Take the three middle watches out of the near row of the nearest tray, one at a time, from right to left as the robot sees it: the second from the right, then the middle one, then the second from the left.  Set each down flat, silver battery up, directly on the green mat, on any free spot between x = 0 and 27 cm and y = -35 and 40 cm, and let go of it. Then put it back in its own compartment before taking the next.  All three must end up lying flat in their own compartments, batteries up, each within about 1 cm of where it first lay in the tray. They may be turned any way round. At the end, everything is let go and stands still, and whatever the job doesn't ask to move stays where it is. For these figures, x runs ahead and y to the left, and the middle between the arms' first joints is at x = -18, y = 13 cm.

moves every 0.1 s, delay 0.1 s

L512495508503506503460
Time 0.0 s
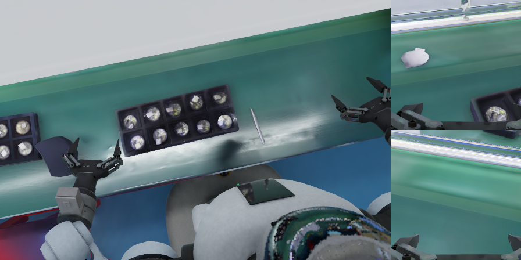C584 R600736308464558573588497547103e628689163 L436737274504559581600500495103e481702137

L524491516506512505460
L531493518504514503460e469489494
L532496517501512501474e461490496
L531498515500511500486
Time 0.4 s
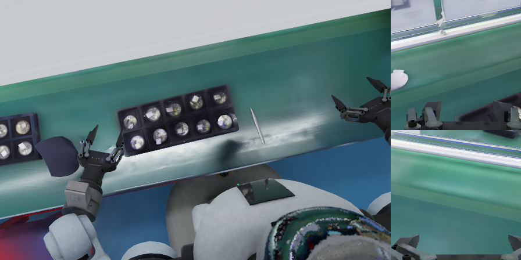C584 R600736308464558573588497547103e628689163 L447735281515555582597506478054e473701137

L532499514498510498495
L533501514495509498500
L534500514495508498500
L535502513493507499500e446493517
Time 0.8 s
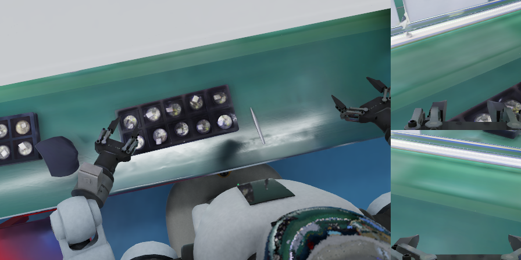C584 R600736308464558573588497547103e628689163 L460735286527559576594501465049e455698142

L535505511491507500500e393450522
L533506507491507500500
L532514501487507502500e400433557
L534514501486506503500e413438579
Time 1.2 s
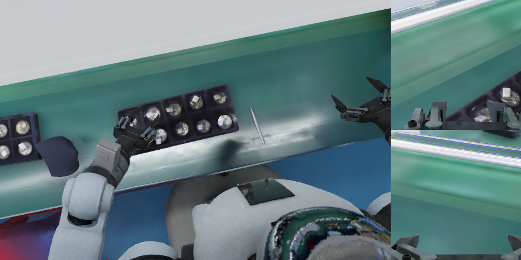C584 R600736308464558573588497547103e628689163 L475739290533571562590494458049e419682159

L525509501491505503500
L524509500490505504500
L530512500486504505500e466471591
L515509502491503506500e477474570
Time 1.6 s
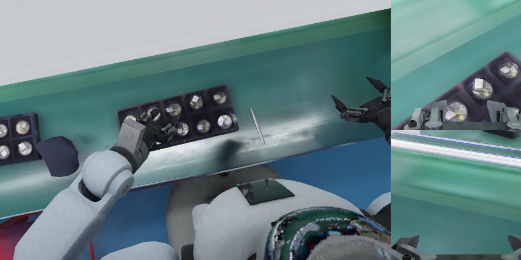C584 R600736308464558573588497547103e628689163 L486741291536578552588490453049e402671182

L516514498487503510500e481471589
L520517497483503513500e489469611
L524520494480505517500e499460634
L521523491479507521500e509459641
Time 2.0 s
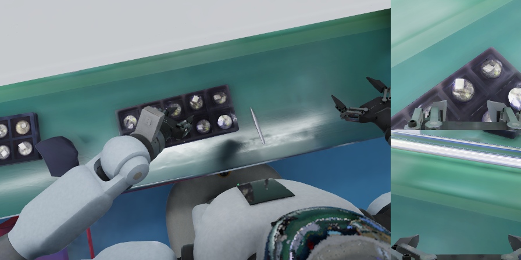C584 R600736308464558573588497547103e628689163 L497744290537583541587485453049e399667207

L507521491482507522500e512453621
L496519492485508524500e520452609
L493514496489506521500e525459586
L501506504495503512500
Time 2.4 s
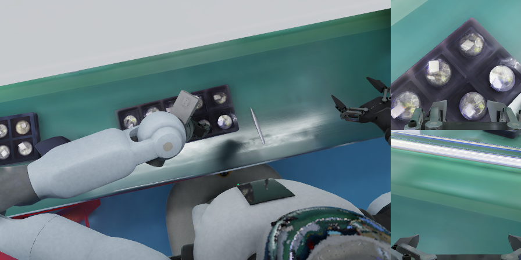C584 R600736308464558573588497547103e628689163 L502750286519596520585495448049e403659239

L503504501497501505500
L504503500497501504500
L504504498496502504500e516477528
L505503499497502504500e518471528
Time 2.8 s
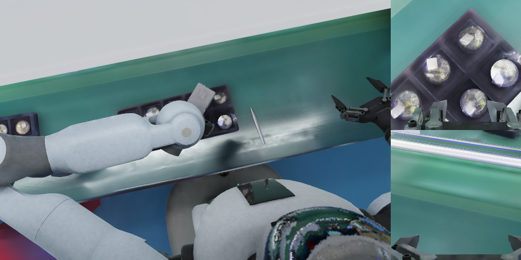C584 R600736308464558573588497547103e628689163 L505752285513598513584496446049e410654253

L501502502498501504500
L502503500498501504500
L502503499498501504500e517480520
L503502499498501503500e520474521
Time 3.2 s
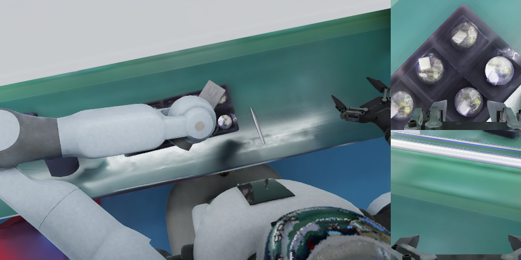C584 R600736308464558573588497547103e628689163 L506753284508599509583499444049e416646262

L500501502
L499501502
Le504494503
Le504494503
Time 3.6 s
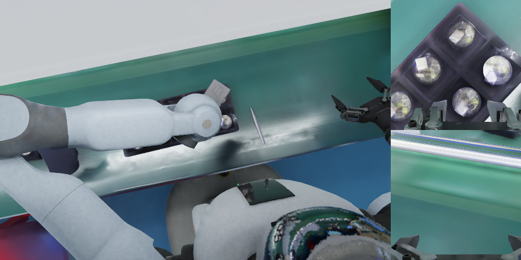C584 R600736308464558573588497547103e628689163 L506754284507599509583499444049e419642266

hold
hold
hold
L499508497
L498516494
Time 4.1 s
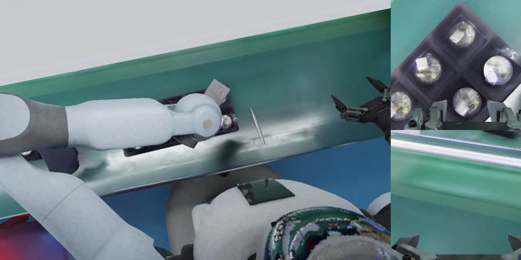C584 R600736308464558573588497547103e628689163 L506754284506599509583500444049e420641266

L498520494e508499508
L499519497e511495511
L498514502
L499512501
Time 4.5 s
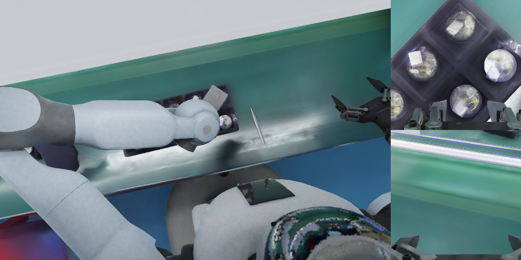C584 R600736308464558573588497547103e628689163 L506762283506599509583500444049e422641269

L500509499
L500507499e510491508
L500505500e512486509
L499503500
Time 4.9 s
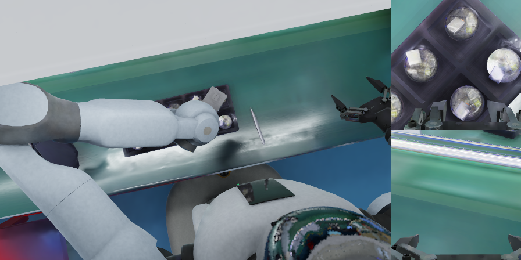C584 R600736308464558573588497547103e628689163 L506765283506599509583500444049e425641270

L500502500500500501478
L500500500500501501478
L500499501500500500485e507489504
L499499501500500500487e508486504
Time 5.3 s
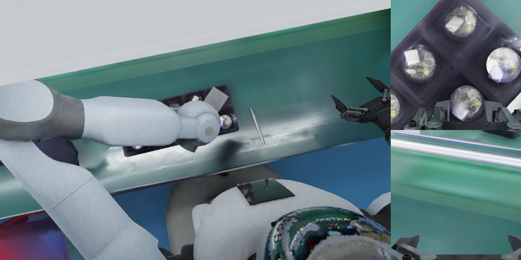C584 R600736308464558573588497547103e628689163 L506765282506599508583500444041e426638272

L498494502500501500487
L497489502500500500487
L498483501
L500480500
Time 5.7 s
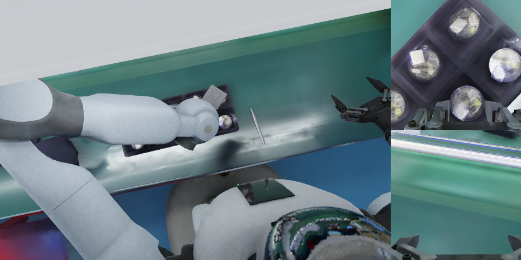C584 R600736308464558573588497547103e628689163 L505760283506600508583500444041e428632272

L504485491e505481499
L506490481e508486503
L507495469
L508498465
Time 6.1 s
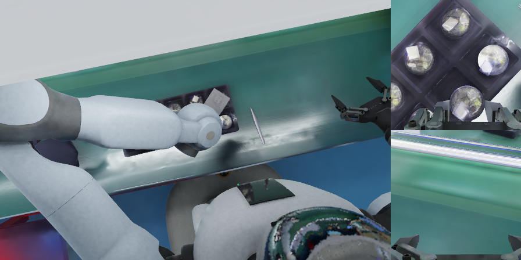C584 R600736308464558573588497547103e628689163 L507757277506599509583500445041e429629272

L508500468
L507503472
L507506475
L504505482e502514504
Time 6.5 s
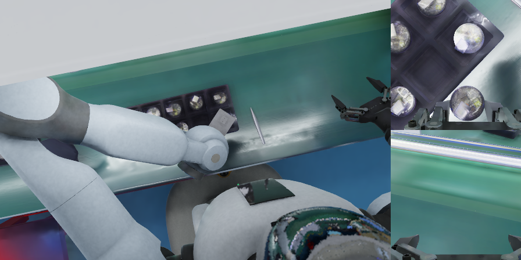C584 R600736308464558573588497547103e628689163 L510758265506599509583500444041e431633274

L501509492e499515502
L501512499
L500513500
L500512500
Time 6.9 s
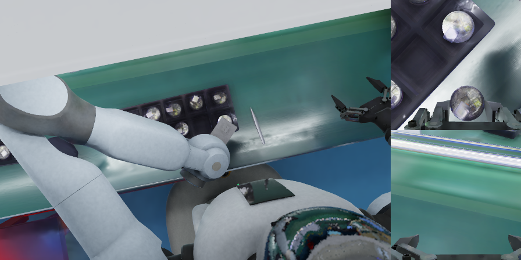C584 R600736308464558573588497547103e628689163 L510762264506599509583500444041e432637276

L500510499
L500508499
L500506499
L500506500
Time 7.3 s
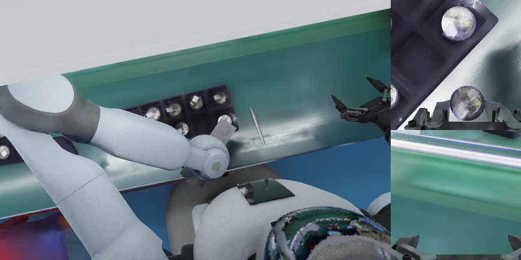C584 R600736308464558573588497547103e628689163 L510765264506599509583500444041e433640277

L500506500
L500506500
L501504499
L500502499500500500521
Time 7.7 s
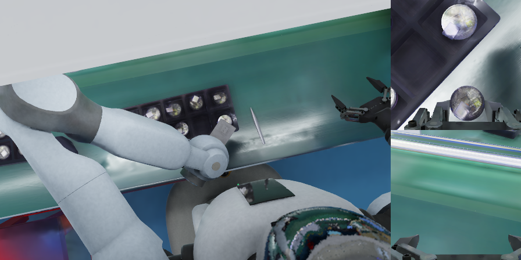C584 R600736308464558573588497547103e628689163 L510767264506599508583500444041e433641277

L500501500500500500521
L500501500500500500516
L500500500500500500505
hold
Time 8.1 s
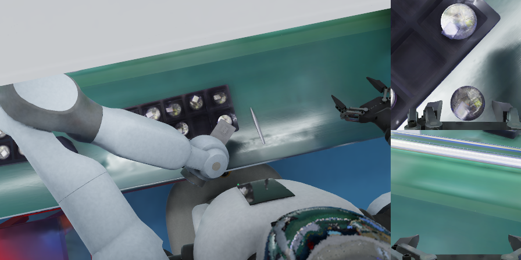C584 R600736308464558573588497547103e628689163 L510767264506599508583500444061e433642277

hold
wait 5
L500500500500500500466
L500501500500500500466
L500500500500501500476
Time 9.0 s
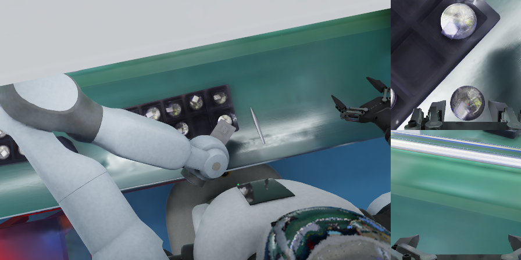C584 R600736308464558573588497547103e628689163 L510767264506599508583500444041e433641277

L500500500500501500487
L500492500500500500487
L500485500500500500487
L501477501
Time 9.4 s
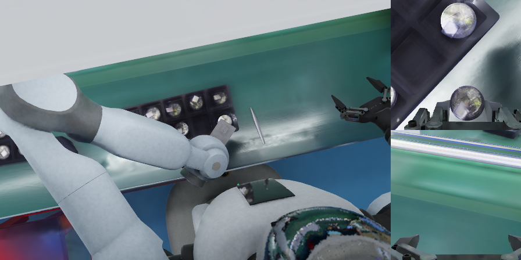C584 R600736308464558573588497547103e628689163 L510765264506600508583500444041e433639276

L501474501
L498481511
L495489521e486492488
L492495531e486496488
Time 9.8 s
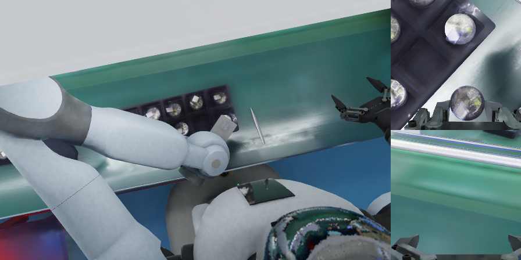C584 R600736308464558573588497547103e628689163 L509757267506600508582500443041e430633273

L492498535
L493499532
L494501528
L494504524
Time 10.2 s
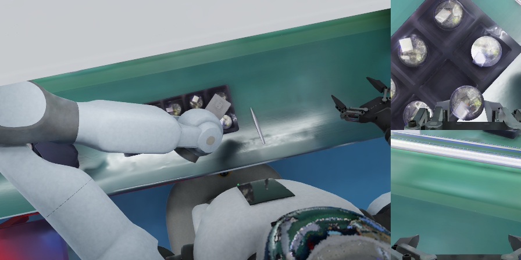C584 R600736308464558573588497547103e628689163 L506757278506600508582499443041e427631271

L495504518
L497508508e507495505
L499511501e510496507
L498510502
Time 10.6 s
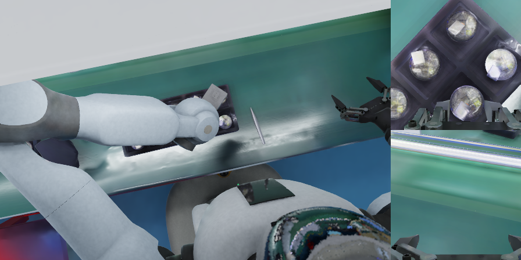C584 R600736308464558573588497547103e628689163 L505760283506599508583500444041e427631271

L499508502
L500508500
L500507499e507498505
L500506499e508496505
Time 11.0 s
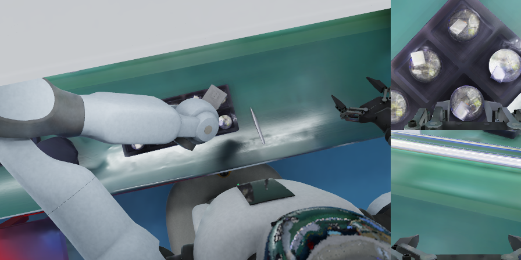C584 R600736308464558573588497547103e628689163 L505763283506599508583499444041e429632273

L499505502
L499504502
L499502501500500500514
L499501501500500500509
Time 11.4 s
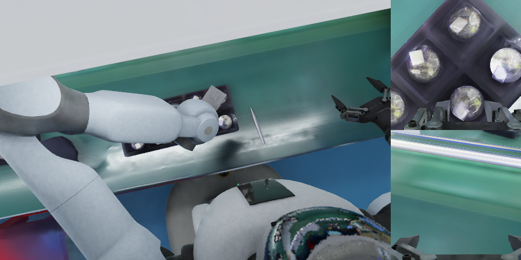C584 R600736308464558573588497547103e628689163 L505765283506599508583500444043e431631274

L499501501500500500506
Le504496502
Le504496502
hold
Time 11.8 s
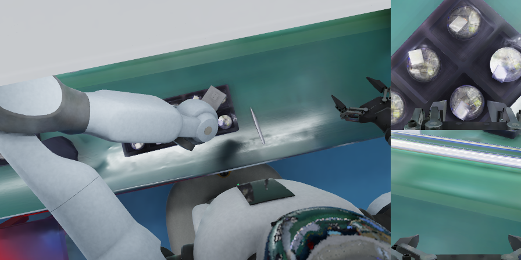C584 R600736308464558573588497547103e628689163 L505765283506599508582500443050e431630274

hold
hold
L500494500
L500488500
L501481500
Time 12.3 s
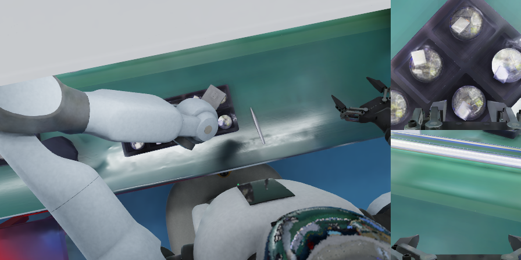C584 R600736308464558573588497547103e628689163 L504763283506599508583500444050e431628273

L502478500
L493484499502501499500
L485490497504502498500
L480497492503502498500e481489479
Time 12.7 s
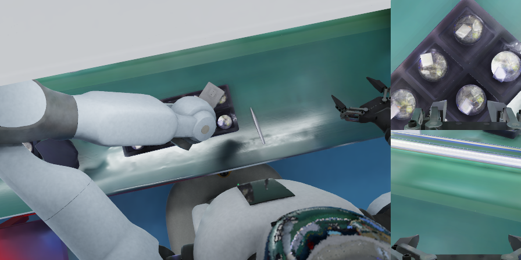C584 R600736308464558573588497547103e628689163 L501756284507599512582501443050e427624268

L481499492502502498500e485489481
L483500494
L487500495501501499500
L492500497
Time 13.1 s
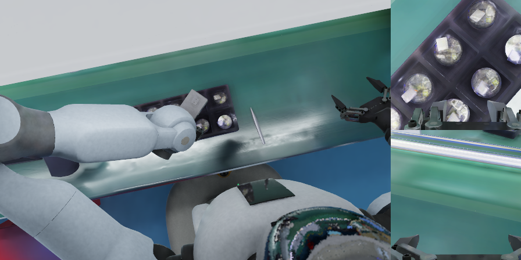C584 R600736308464558573588497547103e628689163 L494756282510599514581500442050e420621261

L493501496500501499500
L494502498e499493496
L494503497501501499500e501493498
L495502499
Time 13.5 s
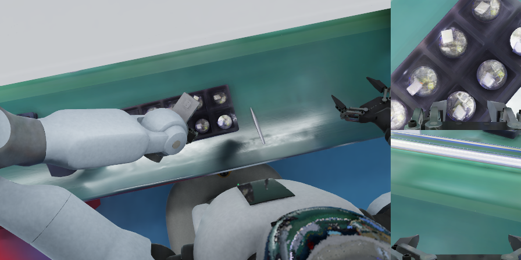C584 R600736308464558573588497547103e628689163 L492757282511598515580500441050e418620258

L495502496
L496501498501500499500
L496501498
L498501498
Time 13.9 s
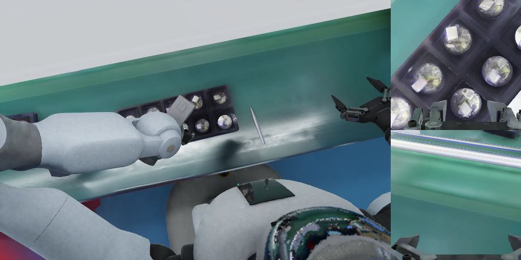C584 R600736308464558573588497547103e628689163 L489758281512598516581500441050e417620257

hold
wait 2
L501505500
L500511500
L499514499
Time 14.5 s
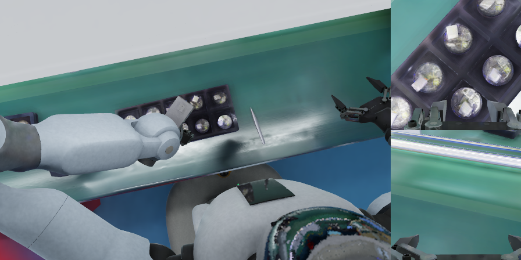C584 R600736308464558573588497547103e628689163 L490760281512598516580500441050e417621257

L499513499
L500510499
L500508499
L499505500
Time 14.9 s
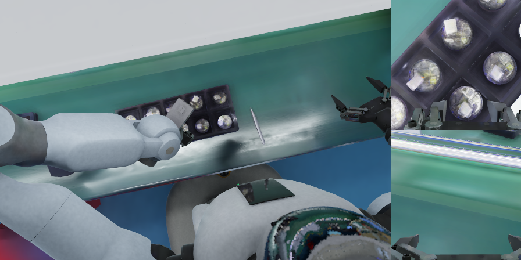C584 R600736308464558573588497547103e628689163 L490764280512598516580500441050e418624259

L499503501
L499502500501501500478
L500501500501501500478
L500500498499500500484
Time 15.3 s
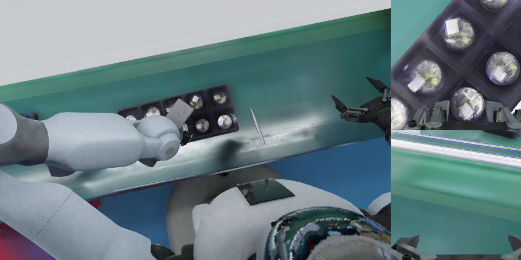C584 R600736308464558573588497547103e628689163 L489764281512598517580501440040e418625260

L501500498499500500488
L500493497499500500488
L499486497500500500488
L500479499
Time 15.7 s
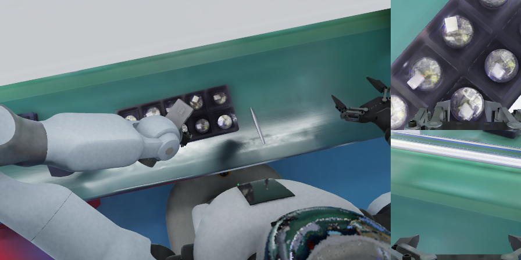C584 R600736308464558573588497547103e628689163 L489762280512598517580500440040e417623258

L500477499
L499482510500496500490
L498488519500492500490
L494494531501490500490
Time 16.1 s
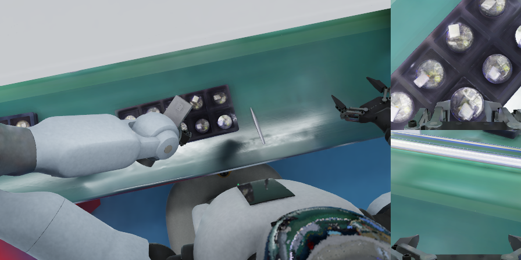C584 R600736308464558573588497547103e628689163 L489755282512598516584499445040e416618255

L492497538502491500490
L493499529501494500490
L494500527500494500490
L494500532500492500490
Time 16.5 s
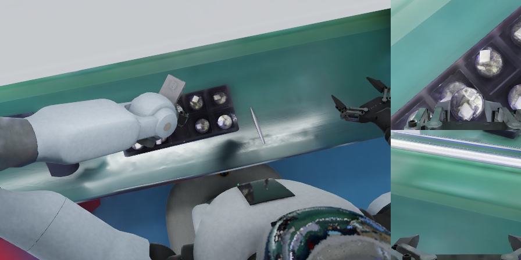C584 R600736308464558573588497547103e628689163 L486755294510598517589499455040e418618256

L495499528501494500490
L494499527501493500490
L494500531500491500490
L494499528501494501490e510497510
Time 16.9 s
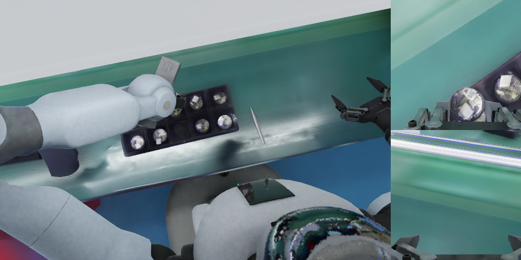C584 R600736308464558573588497547103e628689163 L483755306508598519594499465040e420618259

L495502523501494501490
L495505522500491500490
L496513515501494500490
L499516507
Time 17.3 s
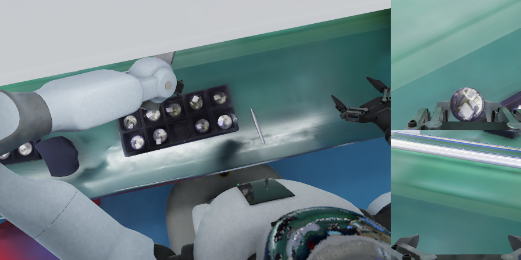C584 R600736308464558573588497547103e628689163 L482757314506598520597500474040e423620263

L500517500
L499513501
L499511501
L499509501
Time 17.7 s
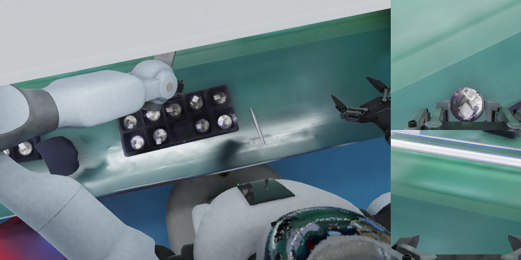C584 R600736308464558573588497547103e628689163 L482763313506598520597500474040e423623265

L499507501
L500504501
L500504501
L500505501
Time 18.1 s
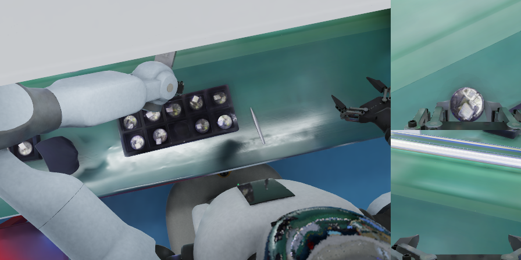C584 R600736308464558573588497547103e628689163 L482765313506598520597500474040e424625266

L500506500
L500505501
L499503501500499500522
L499501501500499500522
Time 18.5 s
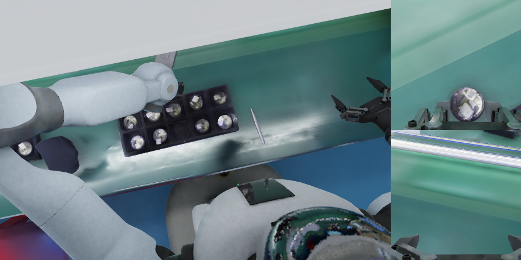C584 R600736308464558573588497547103e628689163 L482767313506598520597500474044e424626267

L499501500500500500517
L499501501500500500505
hold
hold
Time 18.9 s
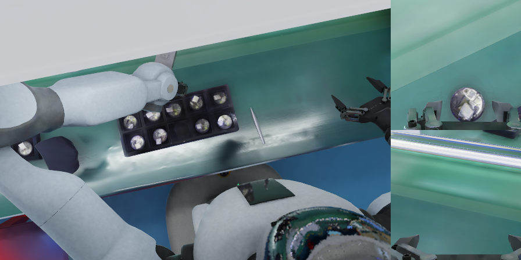C584 R600736308464558573588497547103e628689163 L482767314506598520597500475061e424626267

hold
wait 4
L500500499500500500466
L500500499500500500466
L500500500500500500476
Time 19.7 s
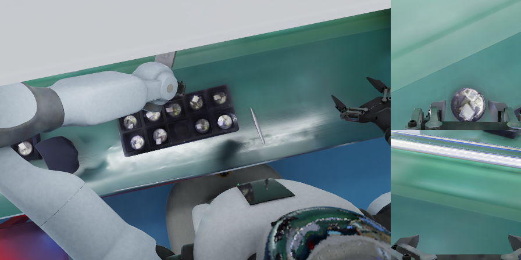C584 R600736308464558573588497547103e628689163 L481767314506598520597500475040e424626267

L500500500500500500488
L500494500500500500488
L501489500500500500488
L501482501
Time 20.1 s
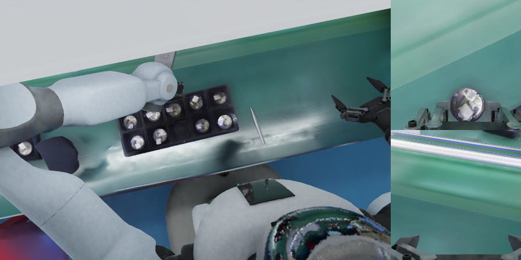C584 R600736308464558573588497547103e628689163 L481765313505598520597500475040e424625266

L501479501
L501477503501505500490
L501478502500509500490
L503483493500510500490
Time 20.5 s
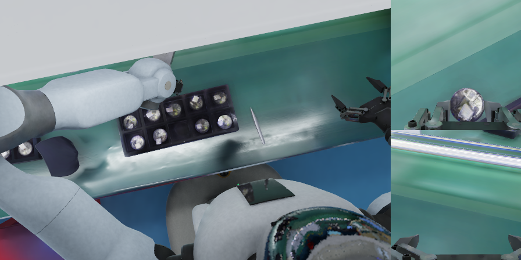C584 R600736308464558573588497547103e628689163 L482757313507598519595500468040e422620262

L504489484501510500490
L507495471500510500490
L509498466500510500490
L507499475500507500490
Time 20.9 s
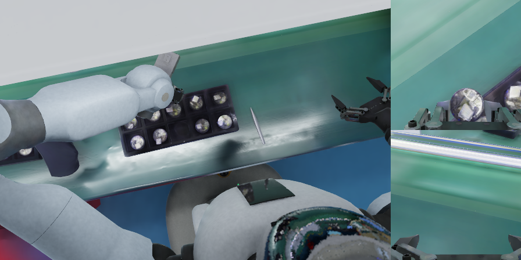C584 R600736308464558573588497547103e628689163 L484755304509598519589500455040e421617259

L507499475500506500490e502491497
L507498471500508500490e501490496
L507499474499507500490
L507499475500506499490
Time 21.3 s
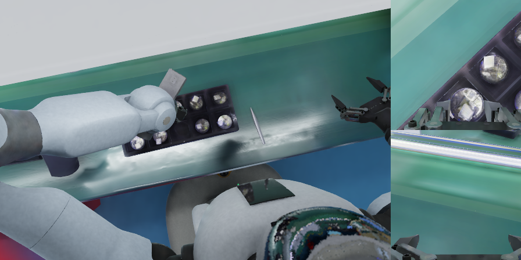C584 R600736308464558573588497547103e628689163 L486755293511598517585500447040e420615257

L507499471501508499490
L505499475500506500490
L505502481e503498502
L505504484e503502504
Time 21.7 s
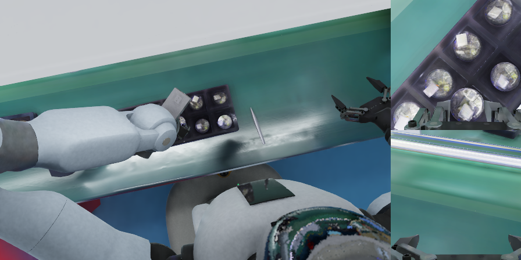C584 R600736308464558573588497547103e628689163 L488755284512598517581500441040e419615256

L503504486
L502508494
L500512500
L499513501
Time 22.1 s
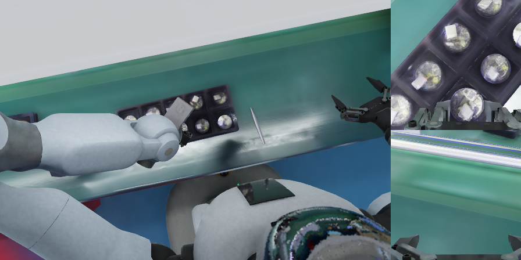C584 R600736308464558573588497547103e628689163 L490758280513598516580500440040e420617258

L499511502
L499508502
L499507502
L499505502
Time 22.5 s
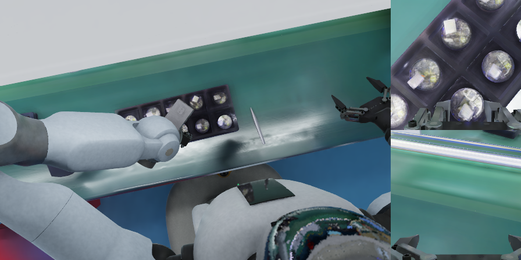C584 R600736308464558573588497547103e628689163 L490762280513598516580500440040e420620260

L499504502
L499505502
L499505502
L499503501500500500514
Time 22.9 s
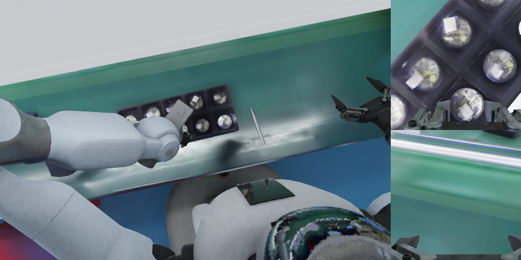C584 R600736308464558573588497547103e628689163 L489764280513598516580500440040e420621261

L499501501500500500510
L499501501500500500507
hold
hold
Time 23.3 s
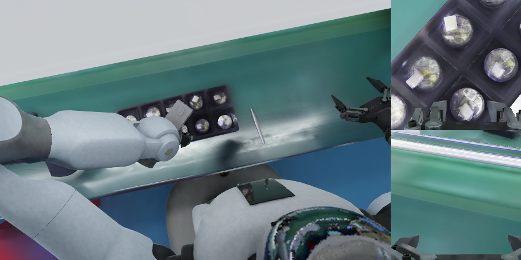C584 R600736308464558573588497547103e628689163 L489764280513598516580500440049e420621261

hold
L500493501
L500487500
L501481501
L502478500
L494483499
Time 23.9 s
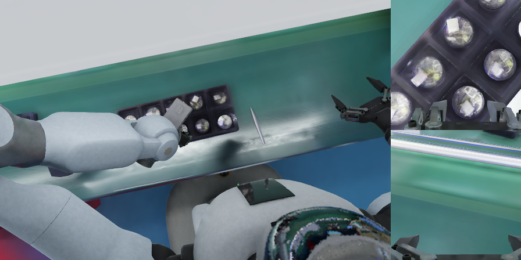C584 R600736308464558573588497547103e628689163 L488758280512598516580500440049e419617257

L486489497501502500500
L479496494
L481499494500501500500
L483500495
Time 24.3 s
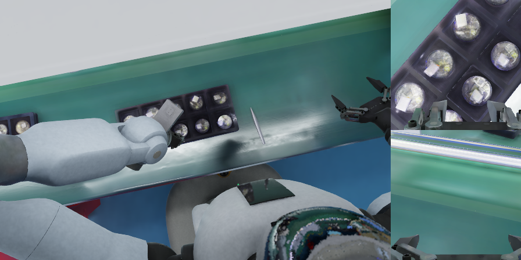C584 R600736308464558573588497547103e628689163 L482756278513598516579500439049e415614249

L487500497
L491499498
L493500498500501500500
L494501499e503494499
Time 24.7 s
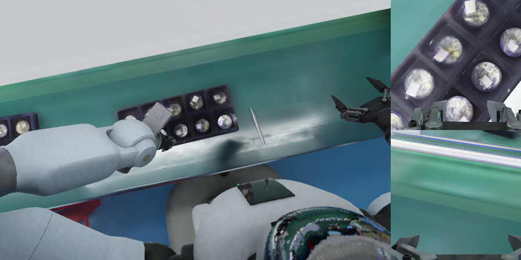C584 R600736308464558573588497547103e628689163 L477756277513598516578500438049e413613245

L494502499e504493501
L494501501
L494501500501501500500
L495501501
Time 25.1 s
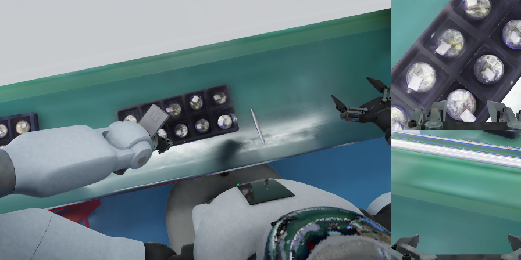C584 R600736308464558573588497547103e628689163 L475757276513598516578500437049e413612244

L495502501
L497500502
L499499502e503496502
L500499502e504496503
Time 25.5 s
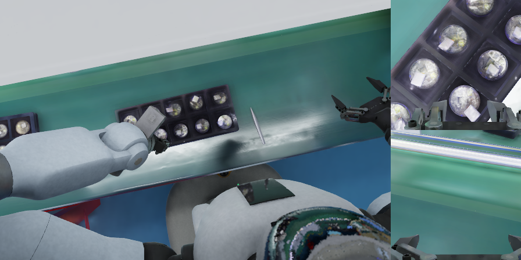C584 R600736308464558573588497547103e628689163 L474758276513598516578500437049e412612243

hold
hold
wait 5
L500506500
L499513501
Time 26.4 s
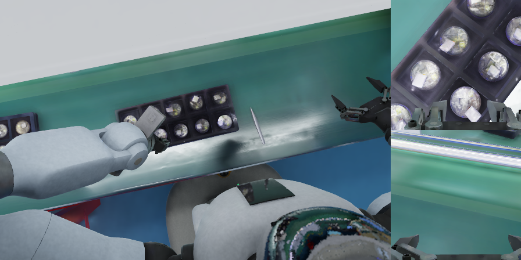C584 R600736308464558573588497547103e628689163 L474758276513598516578500437049e413612245

L499515501
L500512501
L500509501
L500507501
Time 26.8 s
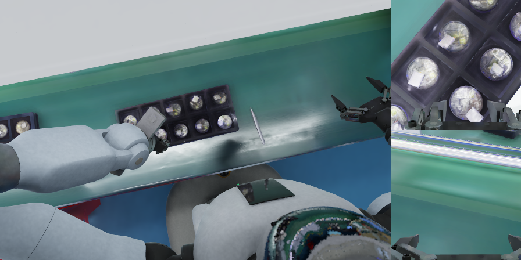C584 R600736308464558573588497547103e628689163 L474763276513598516578500437049e413615248

L500504501
L500503501
L500501501500501500478
L500500501500501500478
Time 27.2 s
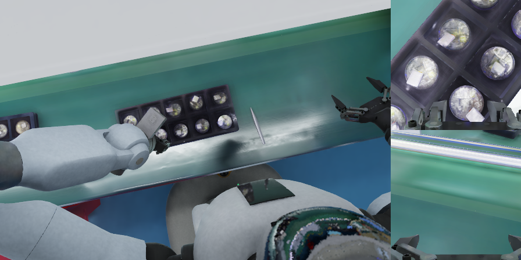C584 R600736308464558573588497547103e628689163 L474765276513598516578500437043e413616249

L500500501500500500485
L500499501500500501486
L499492501500500500486
L498486501500501500486e495491485
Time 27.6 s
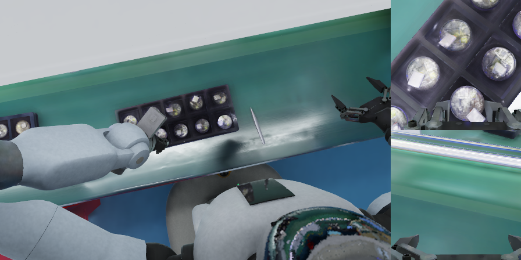C584 R600736308464558573588497547103e628689163 L474763276513598516578500437042e413615247

L498480500
L501477499
L499483507500495499490
L497490516500491500490
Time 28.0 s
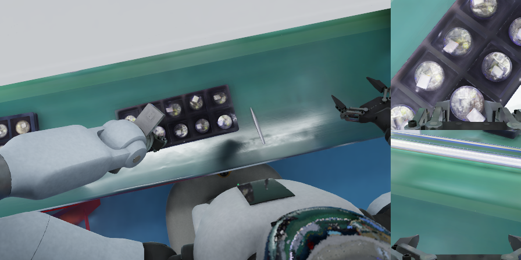C584 R600736308464558573588497547103e628689163 L473756277513598516579499439042e413610243

L494495529500490500490e507496508
L492498536501491500490
L493500528501494501490
L494500526500494500490
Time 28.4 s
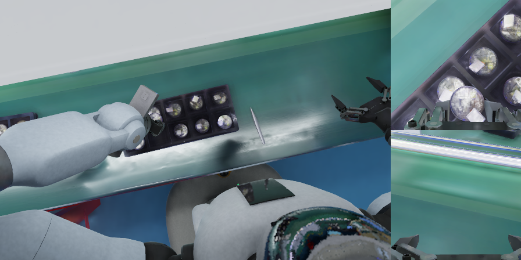C584 R600736308464558573588497547103e628689163 L470754289511598518586500449042e414609245

L493500531500492500490
L493500526501493500490
L493501526500493501490
L493501531500492500490e512499516
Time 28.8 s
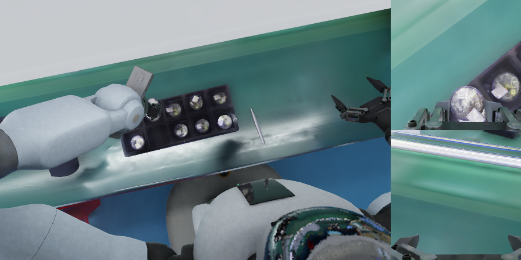C584 R600736308464558573588497547103e628689163 L468755299509598518591499459042e417610249

L494499528501494500490e511497513
L494503520500493500490
L496507520500491500490
L497513515501494501490
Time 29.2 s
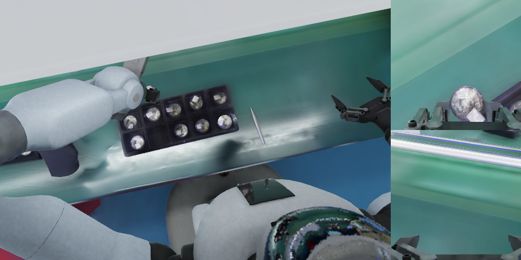C584 R600736308464558573588497547103e628689163 L466756309507598519595500469042e420611254

L499517505
L500517498
L499514500
L499511501
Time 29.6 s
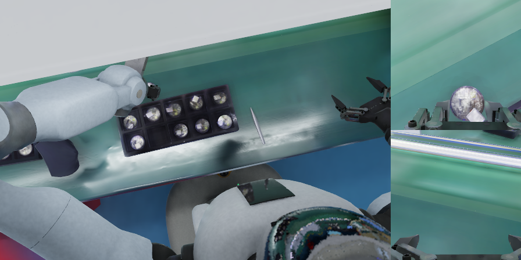C584 R600736308464558573588497547103e628689163 L465762310506598520596500470042e421615258

L500509500
L501507500
L501504500
L500503501
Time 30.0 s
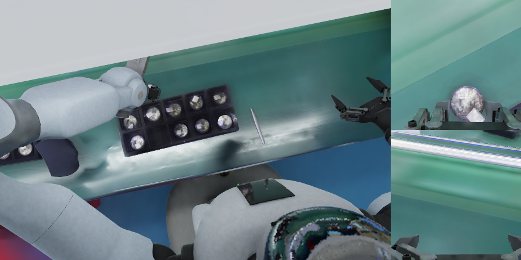C584 R600736308464558573588497547103e628689163 L465765310506598520596500471042e421617260

L500505501
L501506501
L501505500
L501503501500500500521
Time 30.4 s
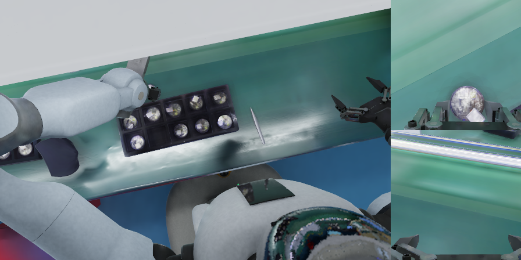C584 R600736308464558573588497547103e628689163 L465767310506598520596500470041e421618260

L500501501500500500521
L500500501500500500516
L501500500500500500505
hold
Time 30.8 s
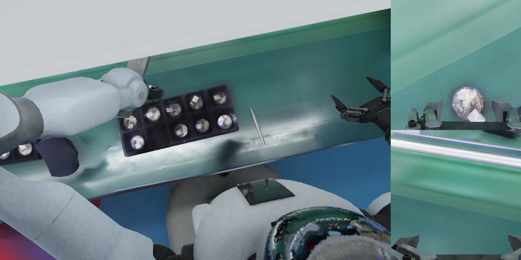C584 R600736308464558573588497547103e628689163 L465767310506598520596500470061e422618261

hold
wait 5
L500501500500500500466
L500501500500500500466
L500500500500500500476
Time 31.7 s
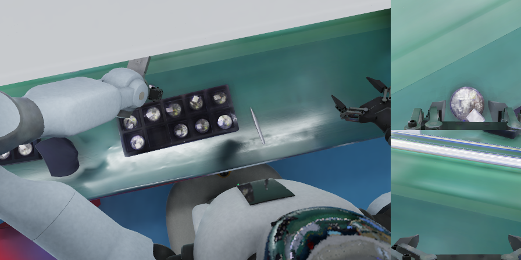C584 R600736308464558573588497547103e628689163 L465767310506598520596500470041e422618261

L500499500500500500486
L500494500500500500486
L500489500500500500486
L499483500
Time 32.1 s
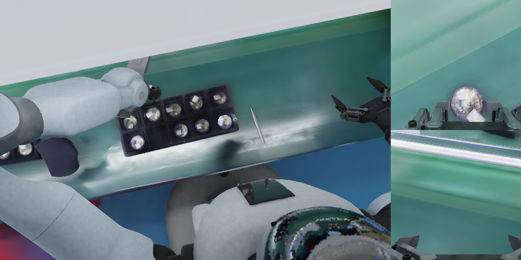C584 R600736308464558573588497547103e628689163 L466765310506598520595500470041e421617260

L499481500
L499480500500504500490
L499480499500509500490
L501485490500510500490
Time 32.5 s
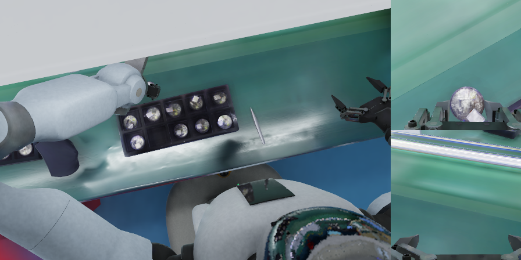C584 R600736308464558573588497547103e628689163 L466757311507598520593500464041e421612256

L503490480499510500490
L506497468499510500490
L507499465500509500490
L506501471499506499490
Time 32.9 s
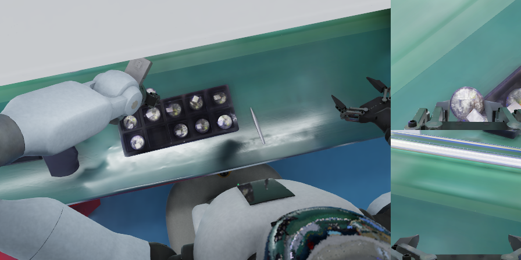C584 R600736308464558573588497547103e628689163 L468755300510598519587501451041e419608251

L506500473499506499490
L506500468499508500490e500492492
L507500472499506500490e502492496
L507500472499506500490
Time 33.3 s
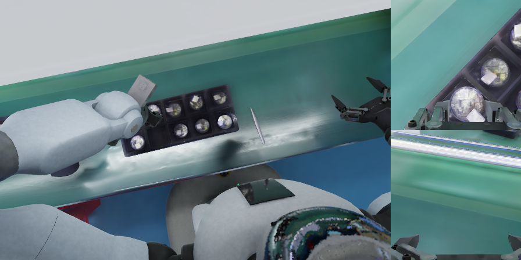C584 R600736308464558573588497547103e628689163 L470755290512598517582500443041e417607247

L506500468500508500490
L505500472500506500490
L505503477
L504505480
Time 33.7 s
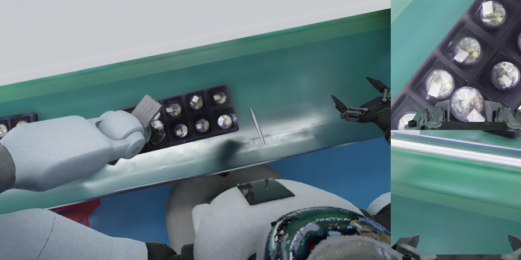C584 R600736308464558573588497547103e628689163 L472755281512598517578501437041e417606245

L503505483
L501509492
L500513498
L499514499
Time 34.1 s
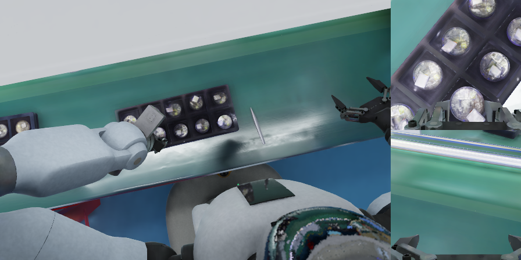C584 R600736308464558573588497547103e628689163 L473758276513598516578500437041e416608246

L499511501e496512504
L499508501e496510502
L499507500
L500505500
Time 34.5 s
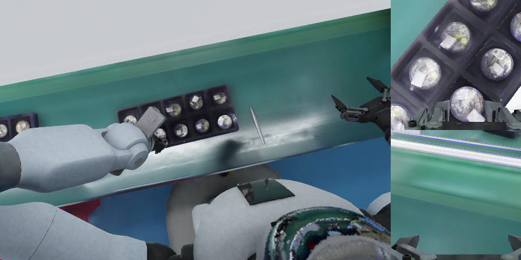C584 R600736308464558573588497547103e628689163 L473762276513598516578500437041e415613249

L500505501
L500505501
L499506501
L499504501500500500514
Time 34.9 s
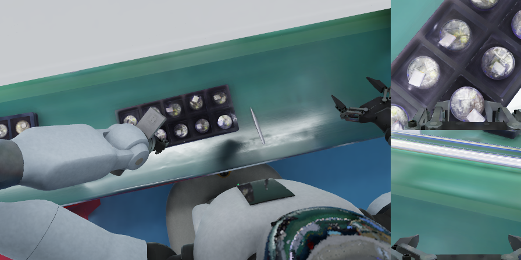C584 R600736308464558573588497547103e628689163 L473764276513598516578500437042e415614250

L498501501500500500508
L499500500500501500506
hold
hold
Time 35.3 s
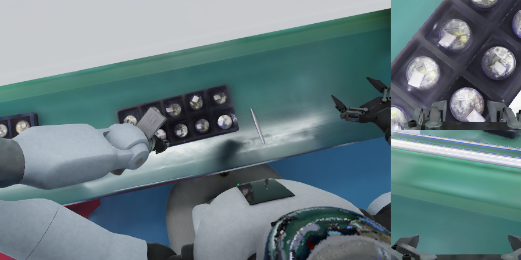C584 R600736308464558573588497547103e628689163 L473764276513598516577500436049e415614250

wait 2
L499494500
L500487500
L501480500
L501477498
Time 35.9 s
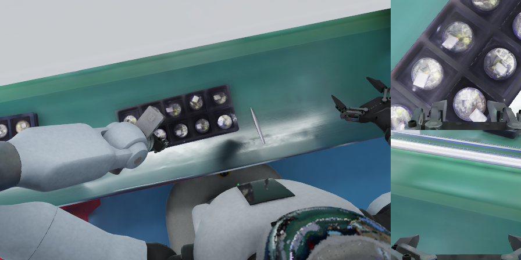C584 R600736308464558573588497547103e628689163 L472760277513598516577501436049e415610246

L501471499500500499540
L502467498500500499540
L502470500500499500540
L502476499500500500524
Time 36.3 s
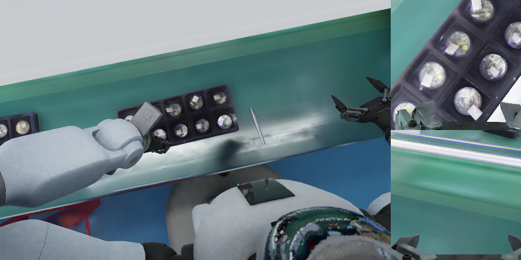C584 R600736308464558573588497547103e628689163 L473746277513598516577500437095e415601237

L501488499500501500512
L501497499e504494499
L501500498e503497502
hold
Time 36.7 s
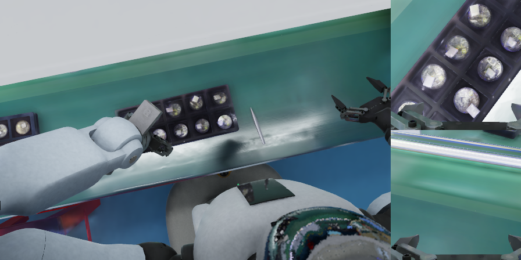C584 R600736308464558573588497547103e628689163 L473744277513598516577500436102e416598234

hold
hold
hold
hold
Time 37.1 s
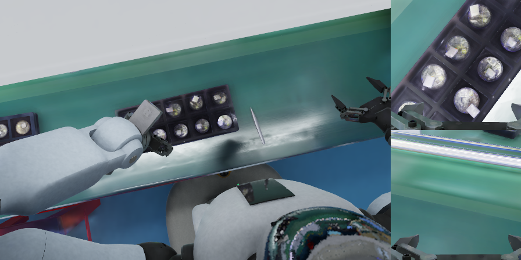C584 R600736308464558573588497547103e628689163 L473744276513598516577500436102e417598235

hold
hold
hold
hold
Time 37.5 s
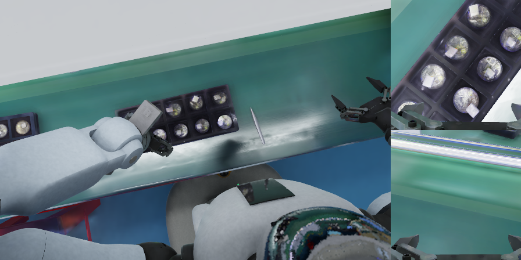C584 R600736308464558573588497547103e628689163 L473744276513598516577500436102e417598235

hold
hold
hold
hold
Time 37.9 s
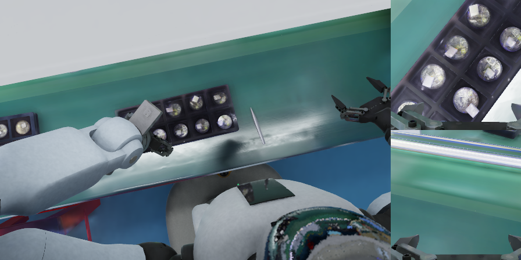C584 R600736308464558573588497547103e628689163 L473744276513598516577500436102e417598235

done
